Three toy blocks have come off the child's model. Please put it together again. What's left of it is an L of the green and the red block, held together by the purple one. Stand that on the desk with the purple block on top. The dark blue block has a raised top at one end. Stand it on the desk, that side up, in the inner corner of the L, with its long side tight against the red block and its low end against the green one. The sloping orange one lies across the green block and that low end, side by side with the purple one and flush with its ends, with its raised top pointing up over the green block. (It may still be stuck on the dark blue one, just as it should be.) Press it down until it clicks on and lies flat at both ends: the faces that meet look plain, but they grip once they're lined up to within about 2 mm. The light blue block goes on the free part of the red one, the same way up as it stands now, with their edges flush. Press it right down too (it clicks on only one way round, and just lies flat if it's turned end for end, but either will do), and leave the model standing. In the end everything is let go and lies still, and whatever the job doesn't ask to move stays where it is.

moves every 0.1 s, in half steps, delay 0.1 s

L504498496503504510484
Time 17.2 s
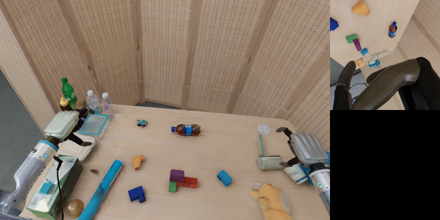C545 R609647353445571544500448585104e632585264 L437639363573559535496453588100e399575278

L509496491507508522484
L527506480510514531493
L538518471512516537500
L550536461513518541500
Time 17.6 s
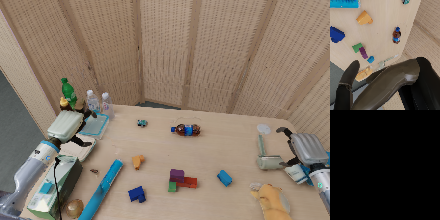C545 R609647353445571544500448585104e632585264 L439639361562570535511448585085e399575278

L555548454513520541500
L559560450513520543500
L561566448513520543500
L565572446513520543500
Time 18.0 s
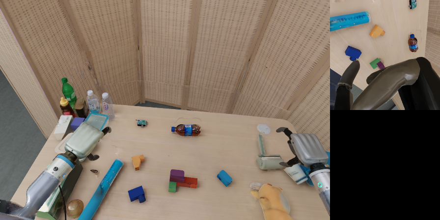C545 R609647353445571544500448585104e632585264 L450650352540584536540448576085e398583279

L565576446513518543500
L567580446511518541500
L565584448511520541500
L561588450511520543500
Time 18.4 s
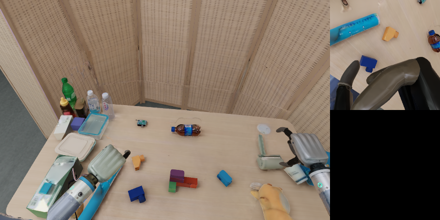C545 R609647353445571544500448585104e632585264 L462665342515589542565459563085e400599279

L561594450511520545500
L557598454511518545500
L553602456511518543500
L540598467511516539500
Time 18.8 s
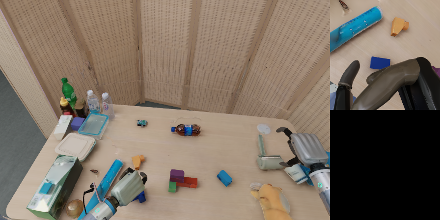C545 R609647353445571544500448585104e632585264 L474683334491585552585479549085e405616278

L531592478508514536500
L515574491506510528500
L508560497505508520500
L502534500503504510500
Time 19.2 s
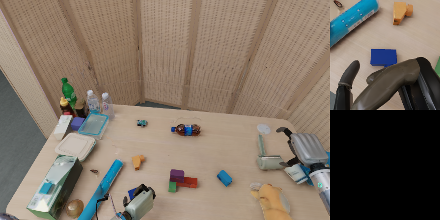C545 R609647353445571544500448585104e632585264 L479700330477578558591497541085e412628277

L504510498
hold
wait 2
L498518506
L493538510
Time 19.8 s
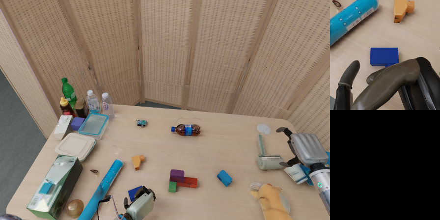C545 R609647353445571544500448585104e632585264 L479704330476577559592499539085e415630277

L489542515
L493538514
L497530512
L499526508
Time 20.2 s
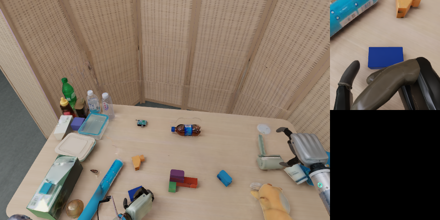C545 R609647353445571544500448585104e632585264 L477712333475577558592499540085e418633278

L500514504502500502460
L500504502502500502460
L500500500500500500460
L498500500500500500460
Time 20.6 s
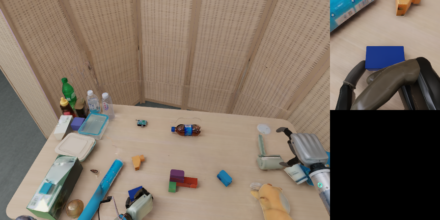C545 R609647353445571544500448585104e632585264 L477714334475577559592500539060e421635278

L500500500500500500460
L500500500500500500460
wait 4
L502476500492500495490
L504454498481500491490
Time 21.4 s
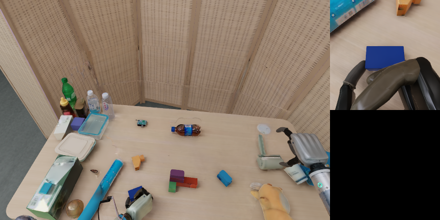C545 R609647353445571544500448585104e632585264 L477714333476578558592500539060e419634278

L508440497471498486490
L514442493465498482490
L519448491459498481490
L523454488457500479490
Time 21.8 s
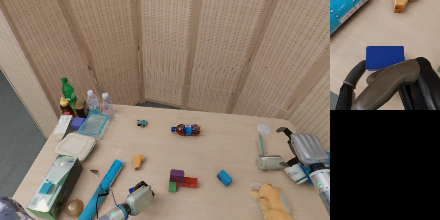C545 R609647353445571544500448585104e632585264 L479703332484591539591498540060e411620285

L525462486455500479490
L525470486457500481490
L527478486457500481490
L529482486457500481490
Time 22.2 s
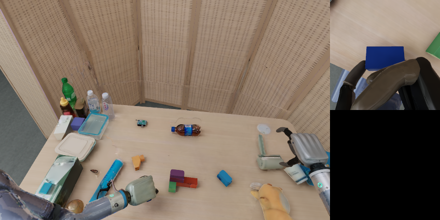C545 R609647353445571544500448585104e632585264 L485696328500600506590497543060e408605294

L529488488459502481490
L527494490461504480490
L523506490461504482490
L523512488463504482490
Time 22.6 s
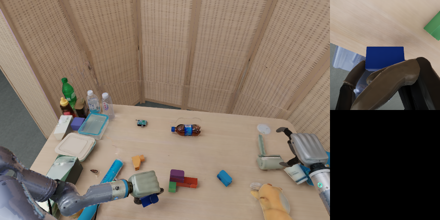C545 R609647353445571544500448585104e632585264 L491694325518594472589497546060e413597302

L523522488463504480490
L523530488463504480490
L517542489467504484490
L515546489469504484490
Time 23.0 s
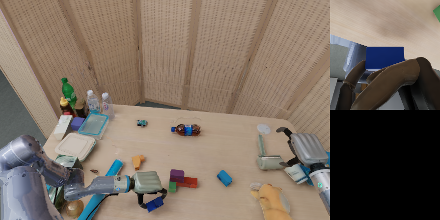C545 R609647353445571544500448585104e632585264 L496699322531578446588498547060e423601310

L510548493477504487490
L506546496485504491490
L502526496494502494490
L498508496
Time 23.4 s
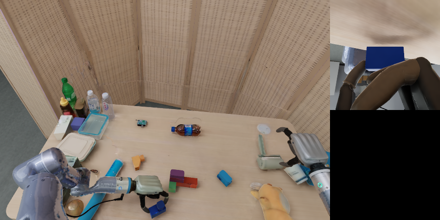C545 R609647353445571544500448585104e632585264 L498708321536566434589498547060e431613311

hold
hold
hold
L498510502498500502490
L496518502496502502490
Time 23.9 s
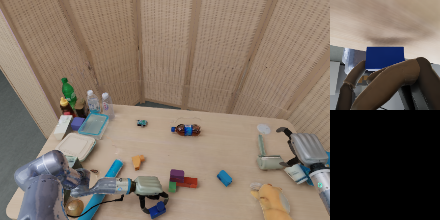C545 R609647353445571544500448585104e632585264 L497708321536566434589498546060e432615311

L498522502
L500522500498504500490
L500512500498502500530
L500504498500502500530
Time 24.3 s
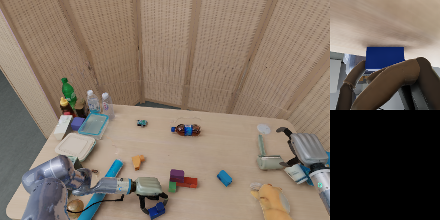C545 R609647353445571544500448585104e632585264 L497712322535564432589500545060e434618310

L500500500500500500522
L500502500500500500506
hold
hold
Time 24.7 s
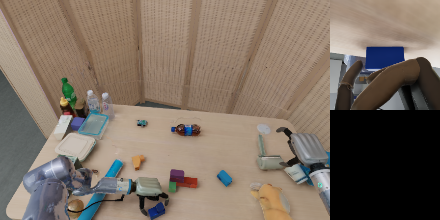C545 R609647353445571544500448585104e632585264 L497712322535564432589500545077e434619310

hold
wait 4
R492496497504492494460 L495476508
R484492495509482487460 L491452517
R461500484515472479474 L478426527
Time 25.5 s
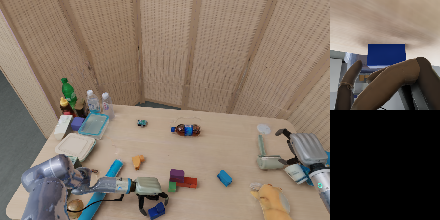C545 R608646353445572543495446584072e632586264 L496710322534564431589500545077e433616311

R442510478516468475494 L466410528
R416522467518462475500 L446404530
R403528464520460473500 L434404526
R389536461520458473500 L421408523
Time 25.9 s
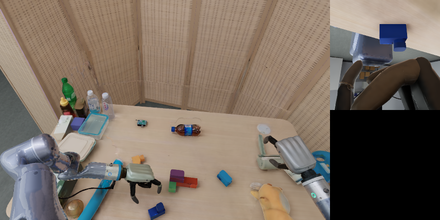C545 R595648348449576539465440572056e632591265 L487692327535564432589500545077e427600314

R385538461520460473500 L417412521
R383542459518460473500 L413418520
R383544459518460473500 L407422520
R383548459518460473500 L415432516
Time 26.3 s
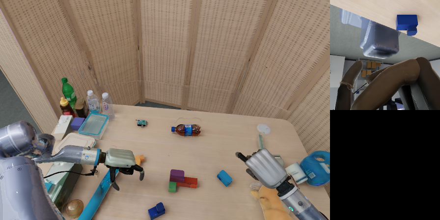C545 R572656340455581537435442548056e629601270 L470674332535564431589500545077e422588312

R383550459516460475500 L423442513
R383552459516460475500 L441458510
R385552461518462473500 L452470507
R387556461518462473500 L476484504
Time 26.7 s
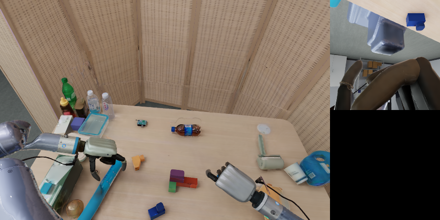C545 R549666332461584537415452520056e624608278 L456664334535564432589500545077e418585309

R387558461516460475500 L492496501
R387562463516460473500
R389564463518460473500
R394570465520460471500
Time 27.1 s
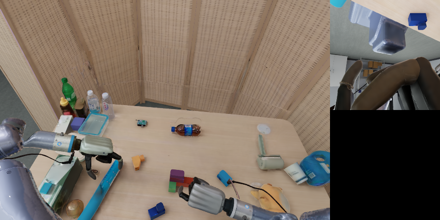C545 R526678325467586539405469490056e615614289 L454663335535564432589500545077e417586308

R396574467520460471500
R412572474516462473500
R429570481517466477500
R455560493515474481500
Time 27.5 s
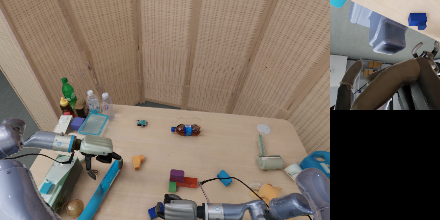C545 R507692320474587542408490462056e601619299 L454663335535564432589500545078e417586308

R472552496509480485500
R488528501505490492500
R496508498
hold
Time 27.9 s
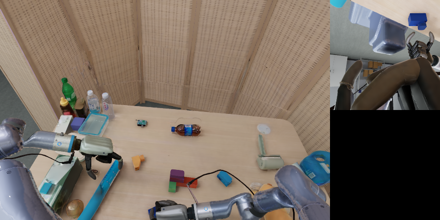C545 R503700319476586544412500452056e592621302 L454663335535564432589500545078e417586308

hold
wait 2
R500522502
R500542506498498500500
R498546506
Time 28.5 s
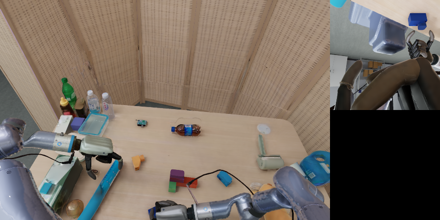C545 R503703320476587544413501451056e590623302 L454663335535564432589500545078e417586308

R496538506
R496520502500500500460
R498506498500500500460
R500500498500500502472
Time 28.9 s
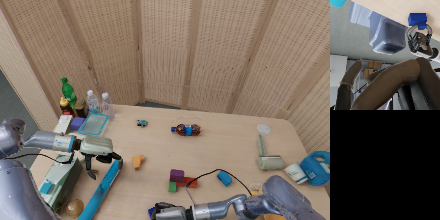C545 R502709320476587543413501451027e585629299 L454663335535564432589500545078e417586308

R500500500500500502482
R500500500500500500482
R500500500500500500482
hold
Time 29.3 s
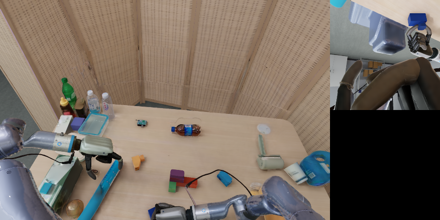C545 R502709320475587543413500451023e585629299 L454663335535564432589500545078e417586308

hold
hold
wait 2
R518482505500512500490
R537466512500524500490
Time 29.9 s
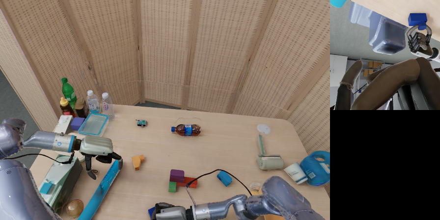C545 R503708321476586545412500452023e587628299 L454663335535564432589500545078e417586308

R574456525498536498490
R597454536498540498490
R615462547496546498490
R620466554498550500490
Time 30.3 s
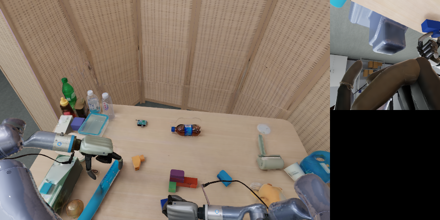C545 R517700326488586549403501474023e603622295 L454663335535564432589500545078e417586308

R592498560500546500490
R560526564498542500490
R519542549498524498490
R492544533500508500490
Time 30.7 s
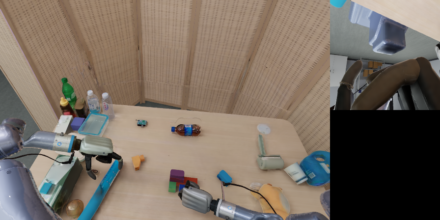C545 R534701338503587550400501504023e611622286 L454663335535564432589500545078e417586308

R487526515
R492508505
hold
hold
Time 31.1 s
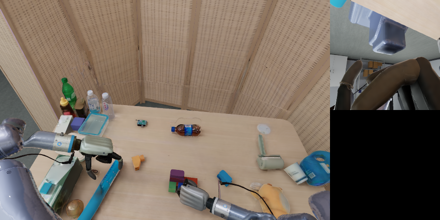C545 R532705341504586550400501506023e607627287 L454663334535564432589500545078e417586308

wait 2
R496506502
R492510507498498500490
R490514507
R492514507
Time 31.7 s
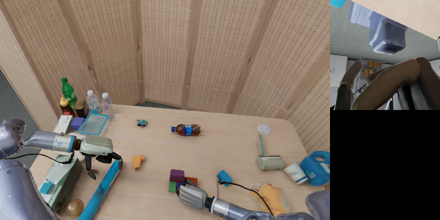C545 R531706342503587549400501505023e606627287 L454663334535564432589500545078e417586308

R494512502
R496506504
R496504504
R496504504
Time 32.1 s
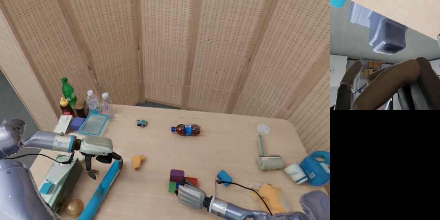C545 R530708343503587549400501505023e604629288 L454663334535564432589500545078e417586308

R498504502
hold
hold
hold
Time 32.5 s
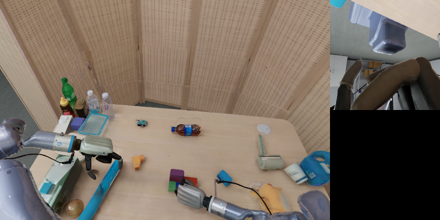C545 R530709343503587550400501505023e603629288 L454663334535564432589500545078e417586308

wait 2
R500502500500500500532
R500502500500500500532
R500502500500500498522
R500500500500500500507
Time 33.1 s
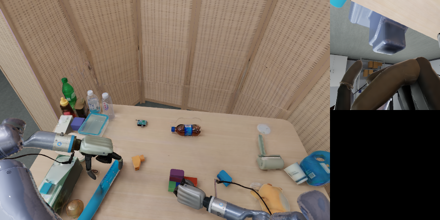C545 R530709343503587550400501505041e603630288 L454663334535564432589500545078e417586308

hold
hold
hold
R506472496 L504496504510500505500
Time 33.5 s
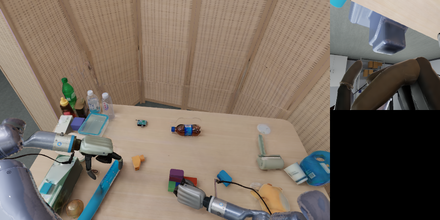C545 R530709343503587550400501505043e604629288 L454663334535564432589500545078e417585308

R512444493 L506492506521500509500
R538420496 L515500517529500514500
R560410494 L522514527535500518500
R586408496 L533526538541500517500
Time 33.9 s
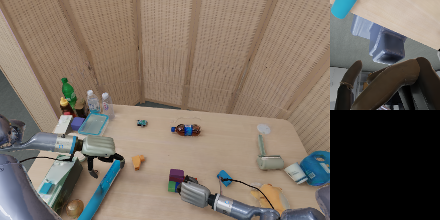C545 R534698341503587549400501504043e611619288 L456663336528578444590499543078e417576307

R598408500 L537536544545500519500
R608416501 L541548545543500521500
R612420501 L541552547543500519500
R616428503 L539558548543500519500
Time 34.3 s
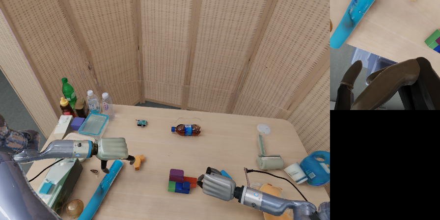C545 R553680341502587549400500505043e622600286 L463672345514595474592497540078e417572306

R619430504 L539566546541498519500
R611440505 L539570548541496517500
R601448506 L537574550541496515500
R576462503 L533582550539496516500
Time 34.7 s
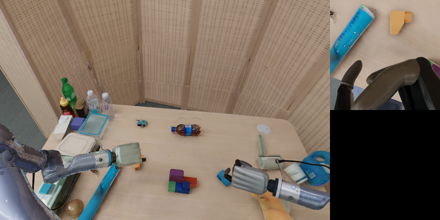C545 R575667341502587549400500505043e626586282 L471685356499600509593498537078e415586305

R560470504 L530586554541498517500
R532486500 L519582551537498514500
R514494501 L513576547533498512500
L503558540527500510500
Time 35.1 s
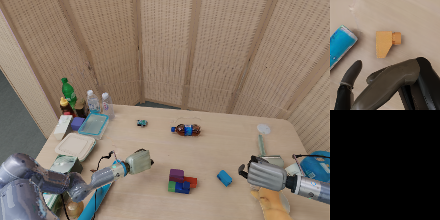C545 R585662342503587550400501505043e627583280 L476702367487592537593499537078e419610304

L502548528518500507500
L495524516510500503500
L498508502
hold
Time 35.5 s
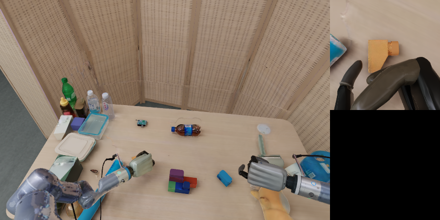C545 R585662342503587550400501505043e627583280 L477709371484587547593498536078e425622302

hold
L496502500
hold
hold
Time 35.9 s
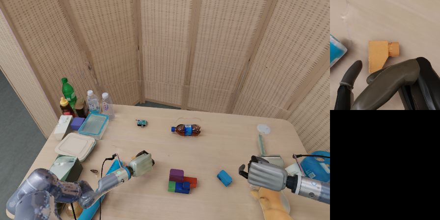C545 R585662342503587550400501505043e627583280 L476709371484587547593498536078e426622302

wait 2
L495510512
L489522523500500502500
L490522529
L496522524
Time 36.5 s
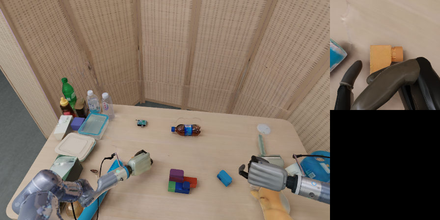C545 R585662342503587550400501505043e627583280 L474712374483587546593498537078e429625302

L497518522
L499516518
L501506510502502502460
L504500504502502502460
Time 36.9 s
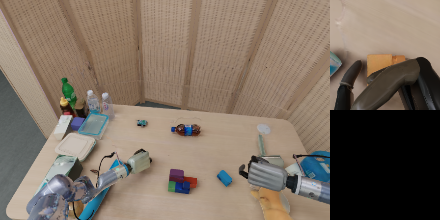C545 R585662342503587550400501505043e627583280 L473716378482587547593499537071e435629301

L506500500500502500460
L504500500500500500460
L502498502500500500460
L502500500498500498460
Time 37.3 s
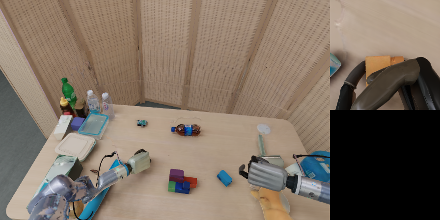C545 R585662342503587550400501505043e627583280 L473716378482586547593499536056e435630301

hold
hold
hold
hold
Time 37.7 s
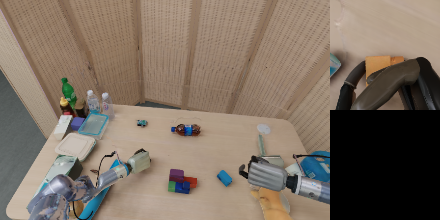C545 R585662342503587550400501505044e627583280 L473716379483587547593499536056e434629301

L507488482500494500490
L512478461500490500490
L516478433496482494490
L515484419496480496490
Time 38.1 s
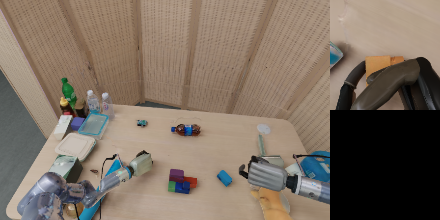C545 R585662342503587550400501505044e627583280 L475713373480585548592500539056e429627300

L526490398494480494490
L525490392496478494490
L527498386495478492490
L527498388496478494490
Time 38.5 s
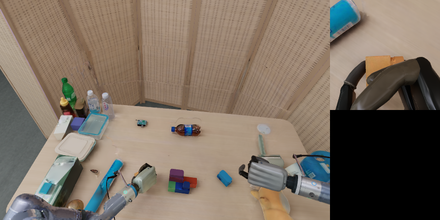C545 R585662342503587550400501505044e627583280 L480710353474585546587500550056e420630286

L524504400496480496490
L522508412496482494490
L514514435498484496490
L513518451498488498490
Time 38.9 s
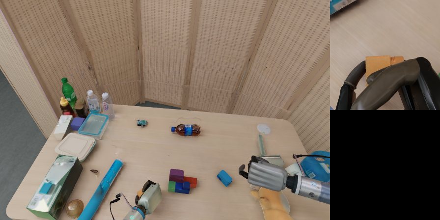C545 R585662342503587550400501505044e627583280 L485710334471586541580499560056e423639272

L503512478500492500490
L499504492
hold
hold
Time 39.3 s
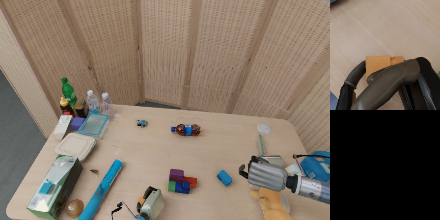C545 R585662342503587550400501505044e627583280 L487712330469586540577498563056e426642267

hold
L496510500
L494518500
L494520502
L498518502502500502490
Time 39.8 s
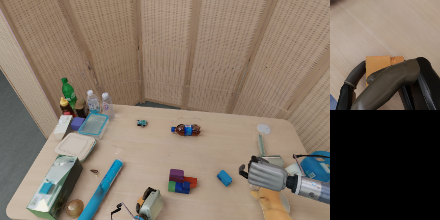C545 R585662342503587550400501505044e627583280 L486714330469587539577499564056e427642267

L500510502502500502531
L502502500502502500531
L500502498500502500523
L500500500500500500506
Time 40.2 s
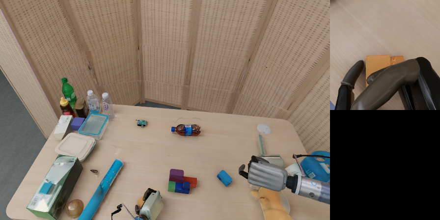C545 R585662342503587550400501505044e627583280 L486716330469586540577498563072e428643267

hold
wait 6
R490502499490504505506 L491480509
R480504499483510509506 L479460515
R450508501473514514505 L460442531
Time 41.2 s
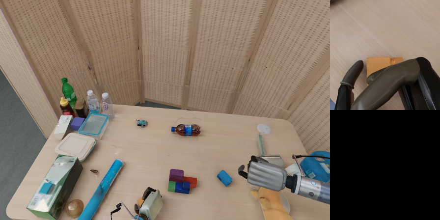C545 R584663342502589545400499507045e627582280 L485713331469586540577498564074e426641268

R426516499465516518500 L448434537
R398520499461518521500 L437424548
R386524499459520521500 L433422552
R373526496457518523500 L431420557
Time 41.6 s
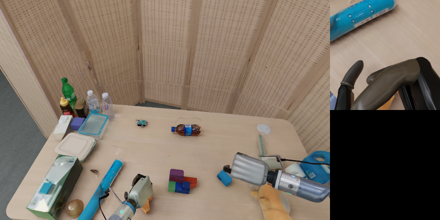C545 R569667342495597522403490522046e624581284 L474699339469586540577498564074e413630272

R371530492457518523500 L429420555
R369532492459518521500 L431420555
R369534490459518521500 L429422557
R369536490459518523500 L429422557
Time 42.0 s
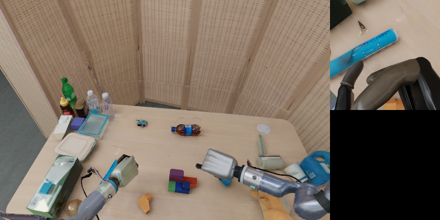C545 R544673342481598495410485540046e619587292 L459683350470587540577497564074e403610278

R371540488457518523500 L429422555
R371544488457518523500 L439430550
R375546488459518523500 L447438546502504504500
R379552488459518523500 L456454535502504506500
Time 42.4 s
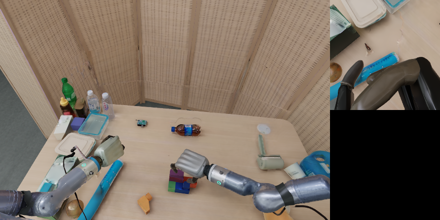C545 R520682340464589471419486557046e609600300 L446669361471587539577497564074e399591280

R381556488459516521500 L462462529502502506500
R399560488465516518500 L483482513
R417562487469514516500 L492492507
R447558487475510512500
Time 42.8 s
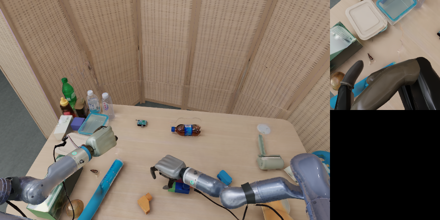C545 R499693339448572455429492570046e595614305 L441662365469586540577498564074e399583280

R465548490483508509500
R486526497492504505500
R494510496
hold
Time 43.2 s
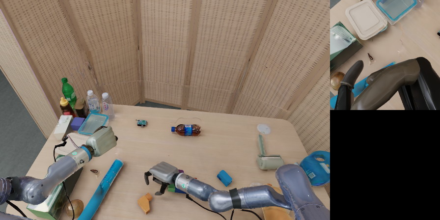C545 R493701337442565450432496573046e589623302 L441663365469586540577498564074e399582280

hold
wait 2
R496518496
R492538493
R489548487
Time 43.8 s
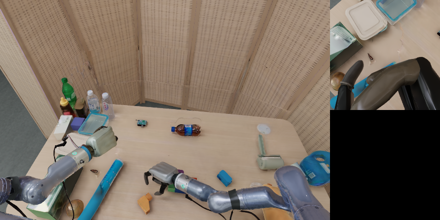C545 R492703337442564451432495573046e588624301 L441662365469586540577498563074e399582280

R487548485
R487544487
R489538489
R491530491
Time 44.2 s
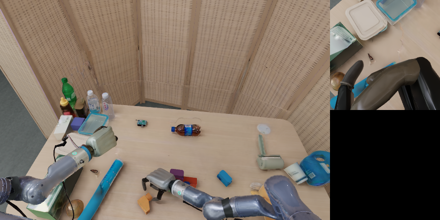C545 R490712335442564450432496573046e583631298 L441662365469586540577498563074e399582280

R491526491
R494514494500500500460e482502503
R498506496500498500460e488496507
R500500500500498500473
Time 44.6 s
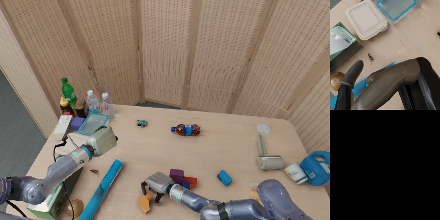C545 R489716333442564450432496574027e579633297 L441662365469586540577498563074e399582280

R502500502500500500482
R500500500500500500482
R500500500500500500482
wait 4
R502476500510496495490
R504450502519492491490
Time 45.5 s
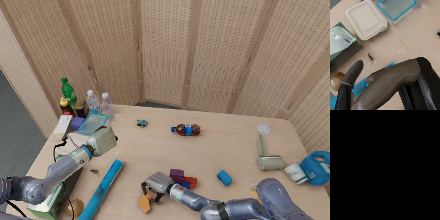C545 R489715333443566451431495572023e580632298 L441662365469586540577498563074e399582280

R508430503525492488490
R514426503533490486490
R518430503537486484490
R522436503541484481490e510452531
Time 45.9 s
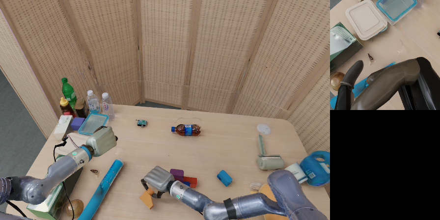C545 R492703334456582463425488565023e586626301 L441662365469586540577498563074e399582280

R526446506543484479490
R528452506545482479490
R528460506543482479490
R528464506545482477490
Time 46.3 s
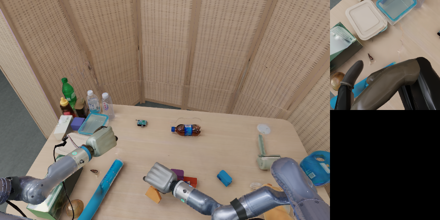C545 R497692336473595488415482549023e587618306 L441662365469586540577498563074e399582280

R530472506545484477490
R530478506543484479490
R531486510545482479490
R533490512545482479490
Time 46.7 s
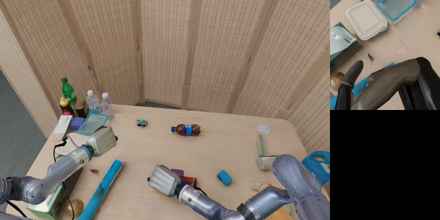C545 R503687338489598518407484532023e588616307 L441662365469586540577498563074e399582280

R535504514545484477490
R533512516545484477490
R527526514539484479490
R525534514535486482490
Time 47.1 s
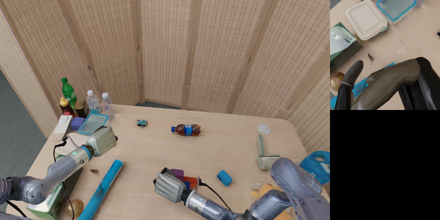C545 R510688341500588547402491516023e588618306 L441662365469586540577498563074e399582280

R519540513529490486490
R511542511521492491490
R504526506510496495490
R502508502
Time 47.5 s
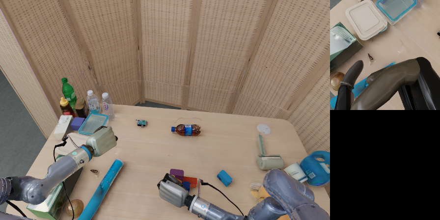C545 R513695343504578562400498508023e586624303 L441662365469586540577498563074e399582280

hold
hold
R502504502
R506510506
R508512507
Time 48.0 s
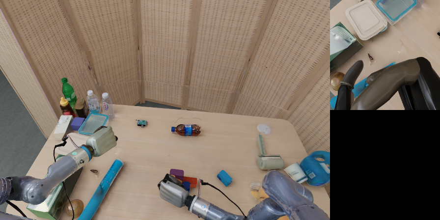C545 R513696344504578563400498508023e586625302 L441662365469586540577498563074e399582280

R506514506
R502512502
R502512500
R500510500
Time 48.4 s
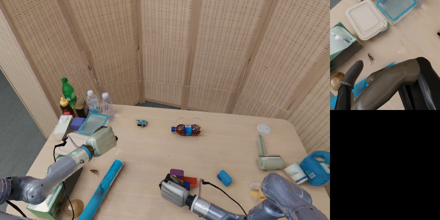C545 R514698345504578563400498508023e585626301 L441662365469586540577498563074e399582280

R500512500
R502512496
R502512494
R502512496
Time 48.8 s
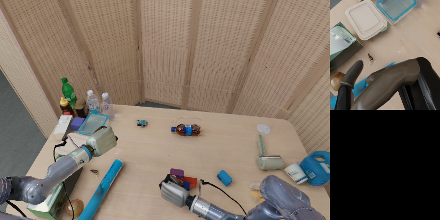C545 R514699345504577564400498508023e584628300 L441662365469586540577498563074e399582280

R502512496
R502510496e509506491
R504510496e510504493
R504510496
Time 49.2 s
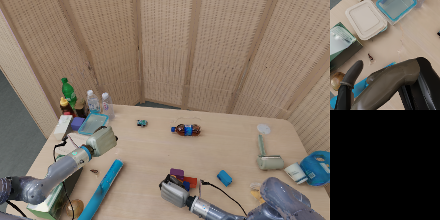C545 R514700345503577564400497508023e585629299 L441662365469586540577498563074e399582280

R504510496
R504510496
R504510496
R502510496
R502510496
R504510496
R504510496
R502510496
R502510496
R504510496
R504510496498500498533
R504510496498500498533
R502508496498500498522
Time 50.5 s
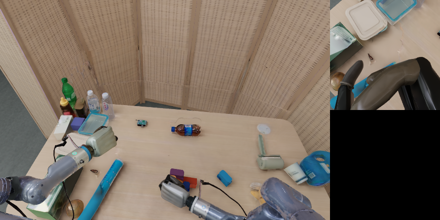C545 R515701345503577564400498508033e585629299 L441662365469586540577498563074e399582280

R498498500500500500506
hold
hold
hold
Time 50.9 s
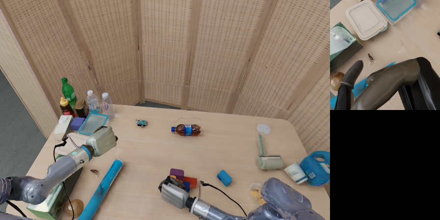C545 R515701345504578563400498508043e586628299 L441662365469586540577498563074e399582280

R500468494502500502509
R497438486502500502509
R527424488500500504506
R559426490
R590442500498508506500
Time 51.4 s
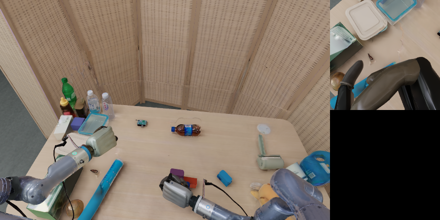C545 R518690342502577564400497508048e592622302 L441662365469586540577498563074e399582280

R602454503495514512500
R593470506492526525500
R573478507492534535500
R556486502490538539500
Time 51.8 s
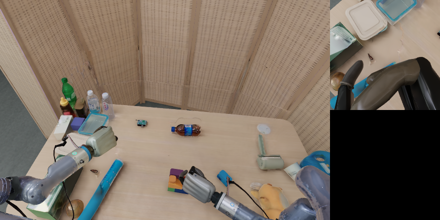C545 R536681343500580560403484521048e603616299 L441662365469586540577498563074e399582280

R550488503490538539500
R548490503488538539500
R546492505488538539500
R544494505488538539500
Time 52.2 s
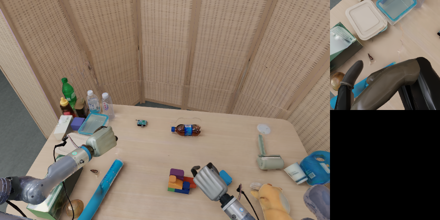C545 R546679344493583555420463547048e607624289 L441662365469586540577498563075e399582280

R542496503488538539500
R542496503488540539500
R540498503489540541500
R536500504491538541500
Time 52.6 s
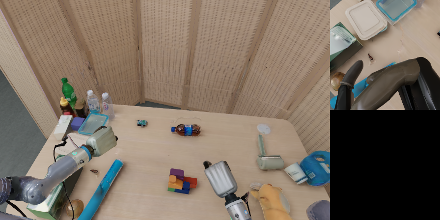C545 R555678345485584551448449569048e607630282 L441662365469586540577498563075e399582280

R536502504490538539500
R536504504488538539500
R536506504489538541500
R534508504489538541500
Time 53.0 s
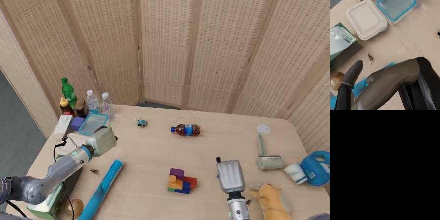C545 R563678346475582551484445582048e605636275 L441662365469586540577498563075e399582280

R532510504488538539500
R532512504488538539500
R532514506488538539500
R530518506490538539500
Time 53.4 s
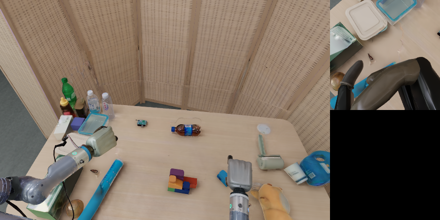C545 R570681347466579552521453585048e602640271 L441662365469586540577498563075e399582280

R528520506491538541500
R526528504489538541500
R526530506489538541500
R522540507488538539500e477506518
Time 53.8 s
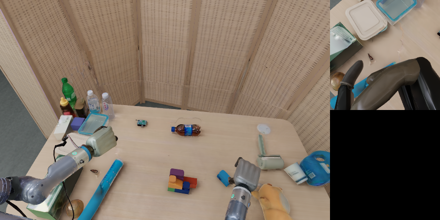C545 R576685349460572556555469578048e598643269 L441662365469586540577498563075e399582280

R523548509490538539500e480500527
R517558511490530531500
R513566509492526527500
R503564508495514516500
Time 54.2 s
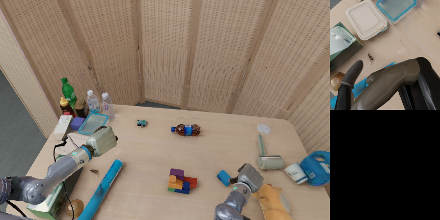C545 R580696350457565562577491563049e594644272 L441662365469586540577498563075e399582280

R498556506498504506500e488494529
R496532504e498490530
R502510502
hold
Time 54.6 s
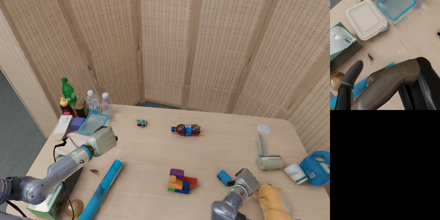C545 R580705351456564563580496560049e591644275 L441662365469586540577498563075e399582280

hold
hold
R492518507
R487536513
R483542515
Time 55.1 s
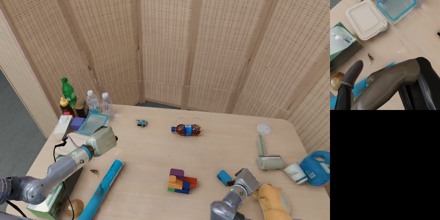C545 R580707352456564563580495560049e590644276 L441662365469586540577498563075e399582280

R487536513e474490538
R492520507498498498460e486490529
R498504504498498496460
R502500502500500498470
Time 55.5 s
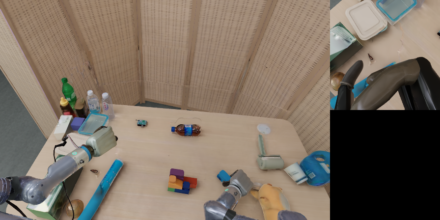C545 R578713354456564563580496560029e586643280 L441662365469586540577498563075e399582280

R500500500500500500482
R498500500500500500482
R498500500500500500482
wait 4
R492478499500490500490
R484456497500480500490
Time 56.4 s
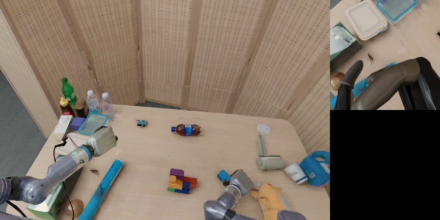C545 R577712354456565562579496561023e587643281 L441662365469586540577498563075e399582280

R466442496502470502490
R446440495500462502490e556458526
R425446493500454502490e546454535
R415452493500448500490
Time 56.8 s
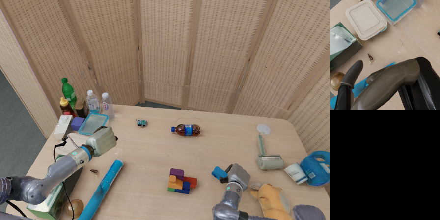C545 R568701354442564550563496577024e596637283 L441662365469586540577498563075e399582280

R409468490500448500490
R407476492500448500490
R417496491500454500490
R429506493500460500490
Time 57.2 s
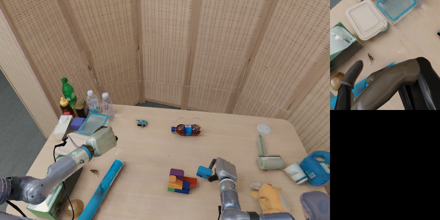C545 R550695352428564527532496595024e601630288 L441662365469586540577498563075e399582280

R453524491498470500490
R468530496500476500490
R488522497500488498490
R496508498
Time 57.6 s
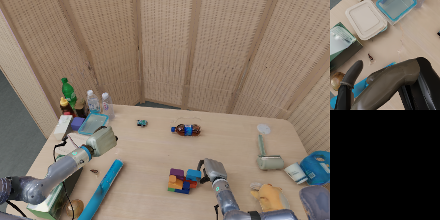C545 R541699351424564513513496599024e602628290 L441662365469586540577498563075e399582280

hold
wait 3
R496504496
R490508495
R488512495
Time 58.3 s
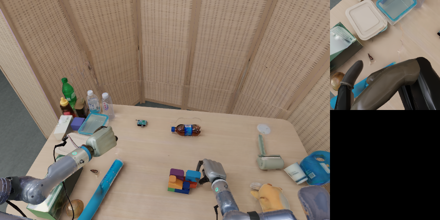C545 R540700351424564512512496599024e601629290 L441662365469586540577498563075e399582280

R488512495502500500490
R494512496
R496510498
R502510500
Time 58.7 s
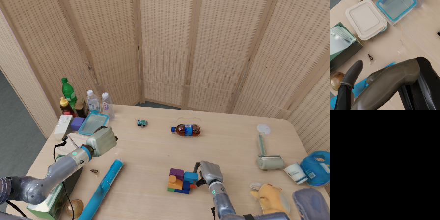C545 R538702350424564512512495599024e599631290 L441662365469586540577498563075e399582280

R500510498
R502508498
R502506498
R502504498
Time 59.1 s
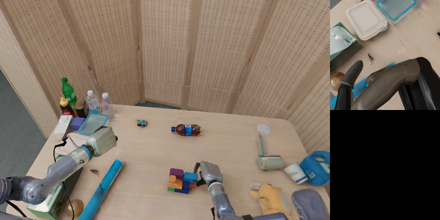C545 R538703351424564513512495599024e598631290 L441662365469586540577498563075e399582280

R502504498
R502502498
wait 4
R500502500
hold
R500504500
R500504498
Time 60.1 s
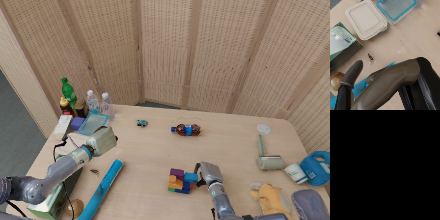C545 R538703350424564513512495599024e598631290 L441662365469586540577498563075e399582280

R500504498
R500506496
R500506496
R500506496
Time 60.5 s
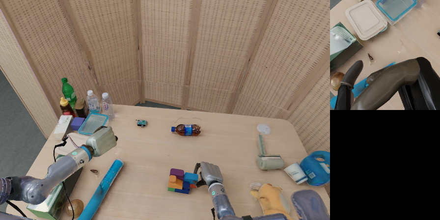C545 R538703350424564513512494599024e598632289 L441662365469586540577498563075e399582280

R500502498
R500500500
hold
Re497494510
Re497494510
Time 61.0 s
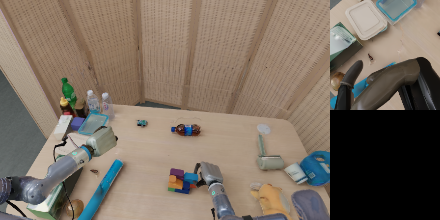C545 R538703350424564513512495599024e598632289 L441662365469586540577498563075e399582280

hold
hold
hold
R500500500498500500534
R500500500498500500534
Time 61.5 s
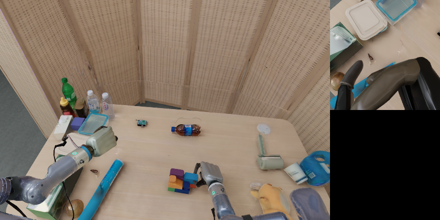C545 R538703350424564512512495599024e598631290 L441662365469586540577498563075e399582280

R500500500500500500522
R498496502502500500507
hold
hold
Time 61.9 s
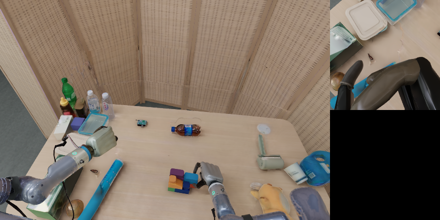C545 R538704350424564512512496599045e598631291 L441662365469586540577498563075e399582280

hold
R504480500
R510460499
R514436501
R516426501
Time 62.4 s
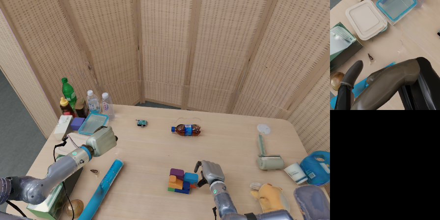C545 R539699350424564512512496599045e600628292 L441662365469586540577498563075e399582280

R506424502
R500428502
R488444503
R482460507
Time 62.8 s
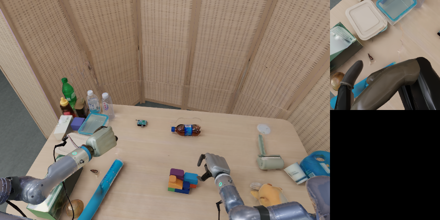C545 R540685350424564512512496599045e604622294 L441662365469586540577498563075e399582280

R486482503
R494492500
hold
hold
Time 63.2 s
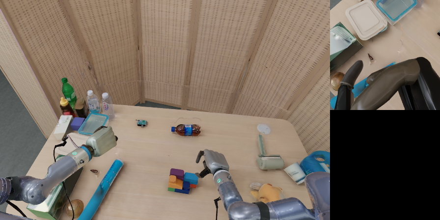C545 R538681350424564512512496599045e603620296 L441662365469586540577498563075e399582280

hold
hold
hold
hold
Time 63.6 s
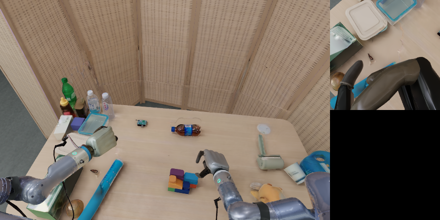C545 R538681350424564512512496599045e603620296 L441662365469586540577498563075e399582280

hold
hold
hold
hold
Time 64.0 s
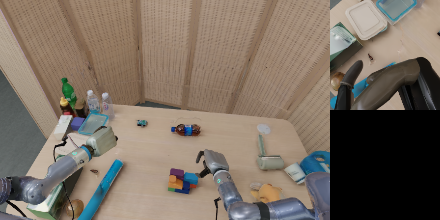C545 R538681350424564512512496599045e603621296 L441662365469586540577498563075e399582280

hold
hold
hold
hold
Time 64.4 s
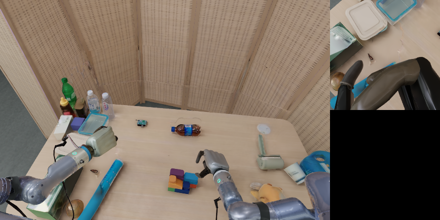C545 R538681350424564512512496599045e603621296 L441662365469586540577498563075e399582280

done
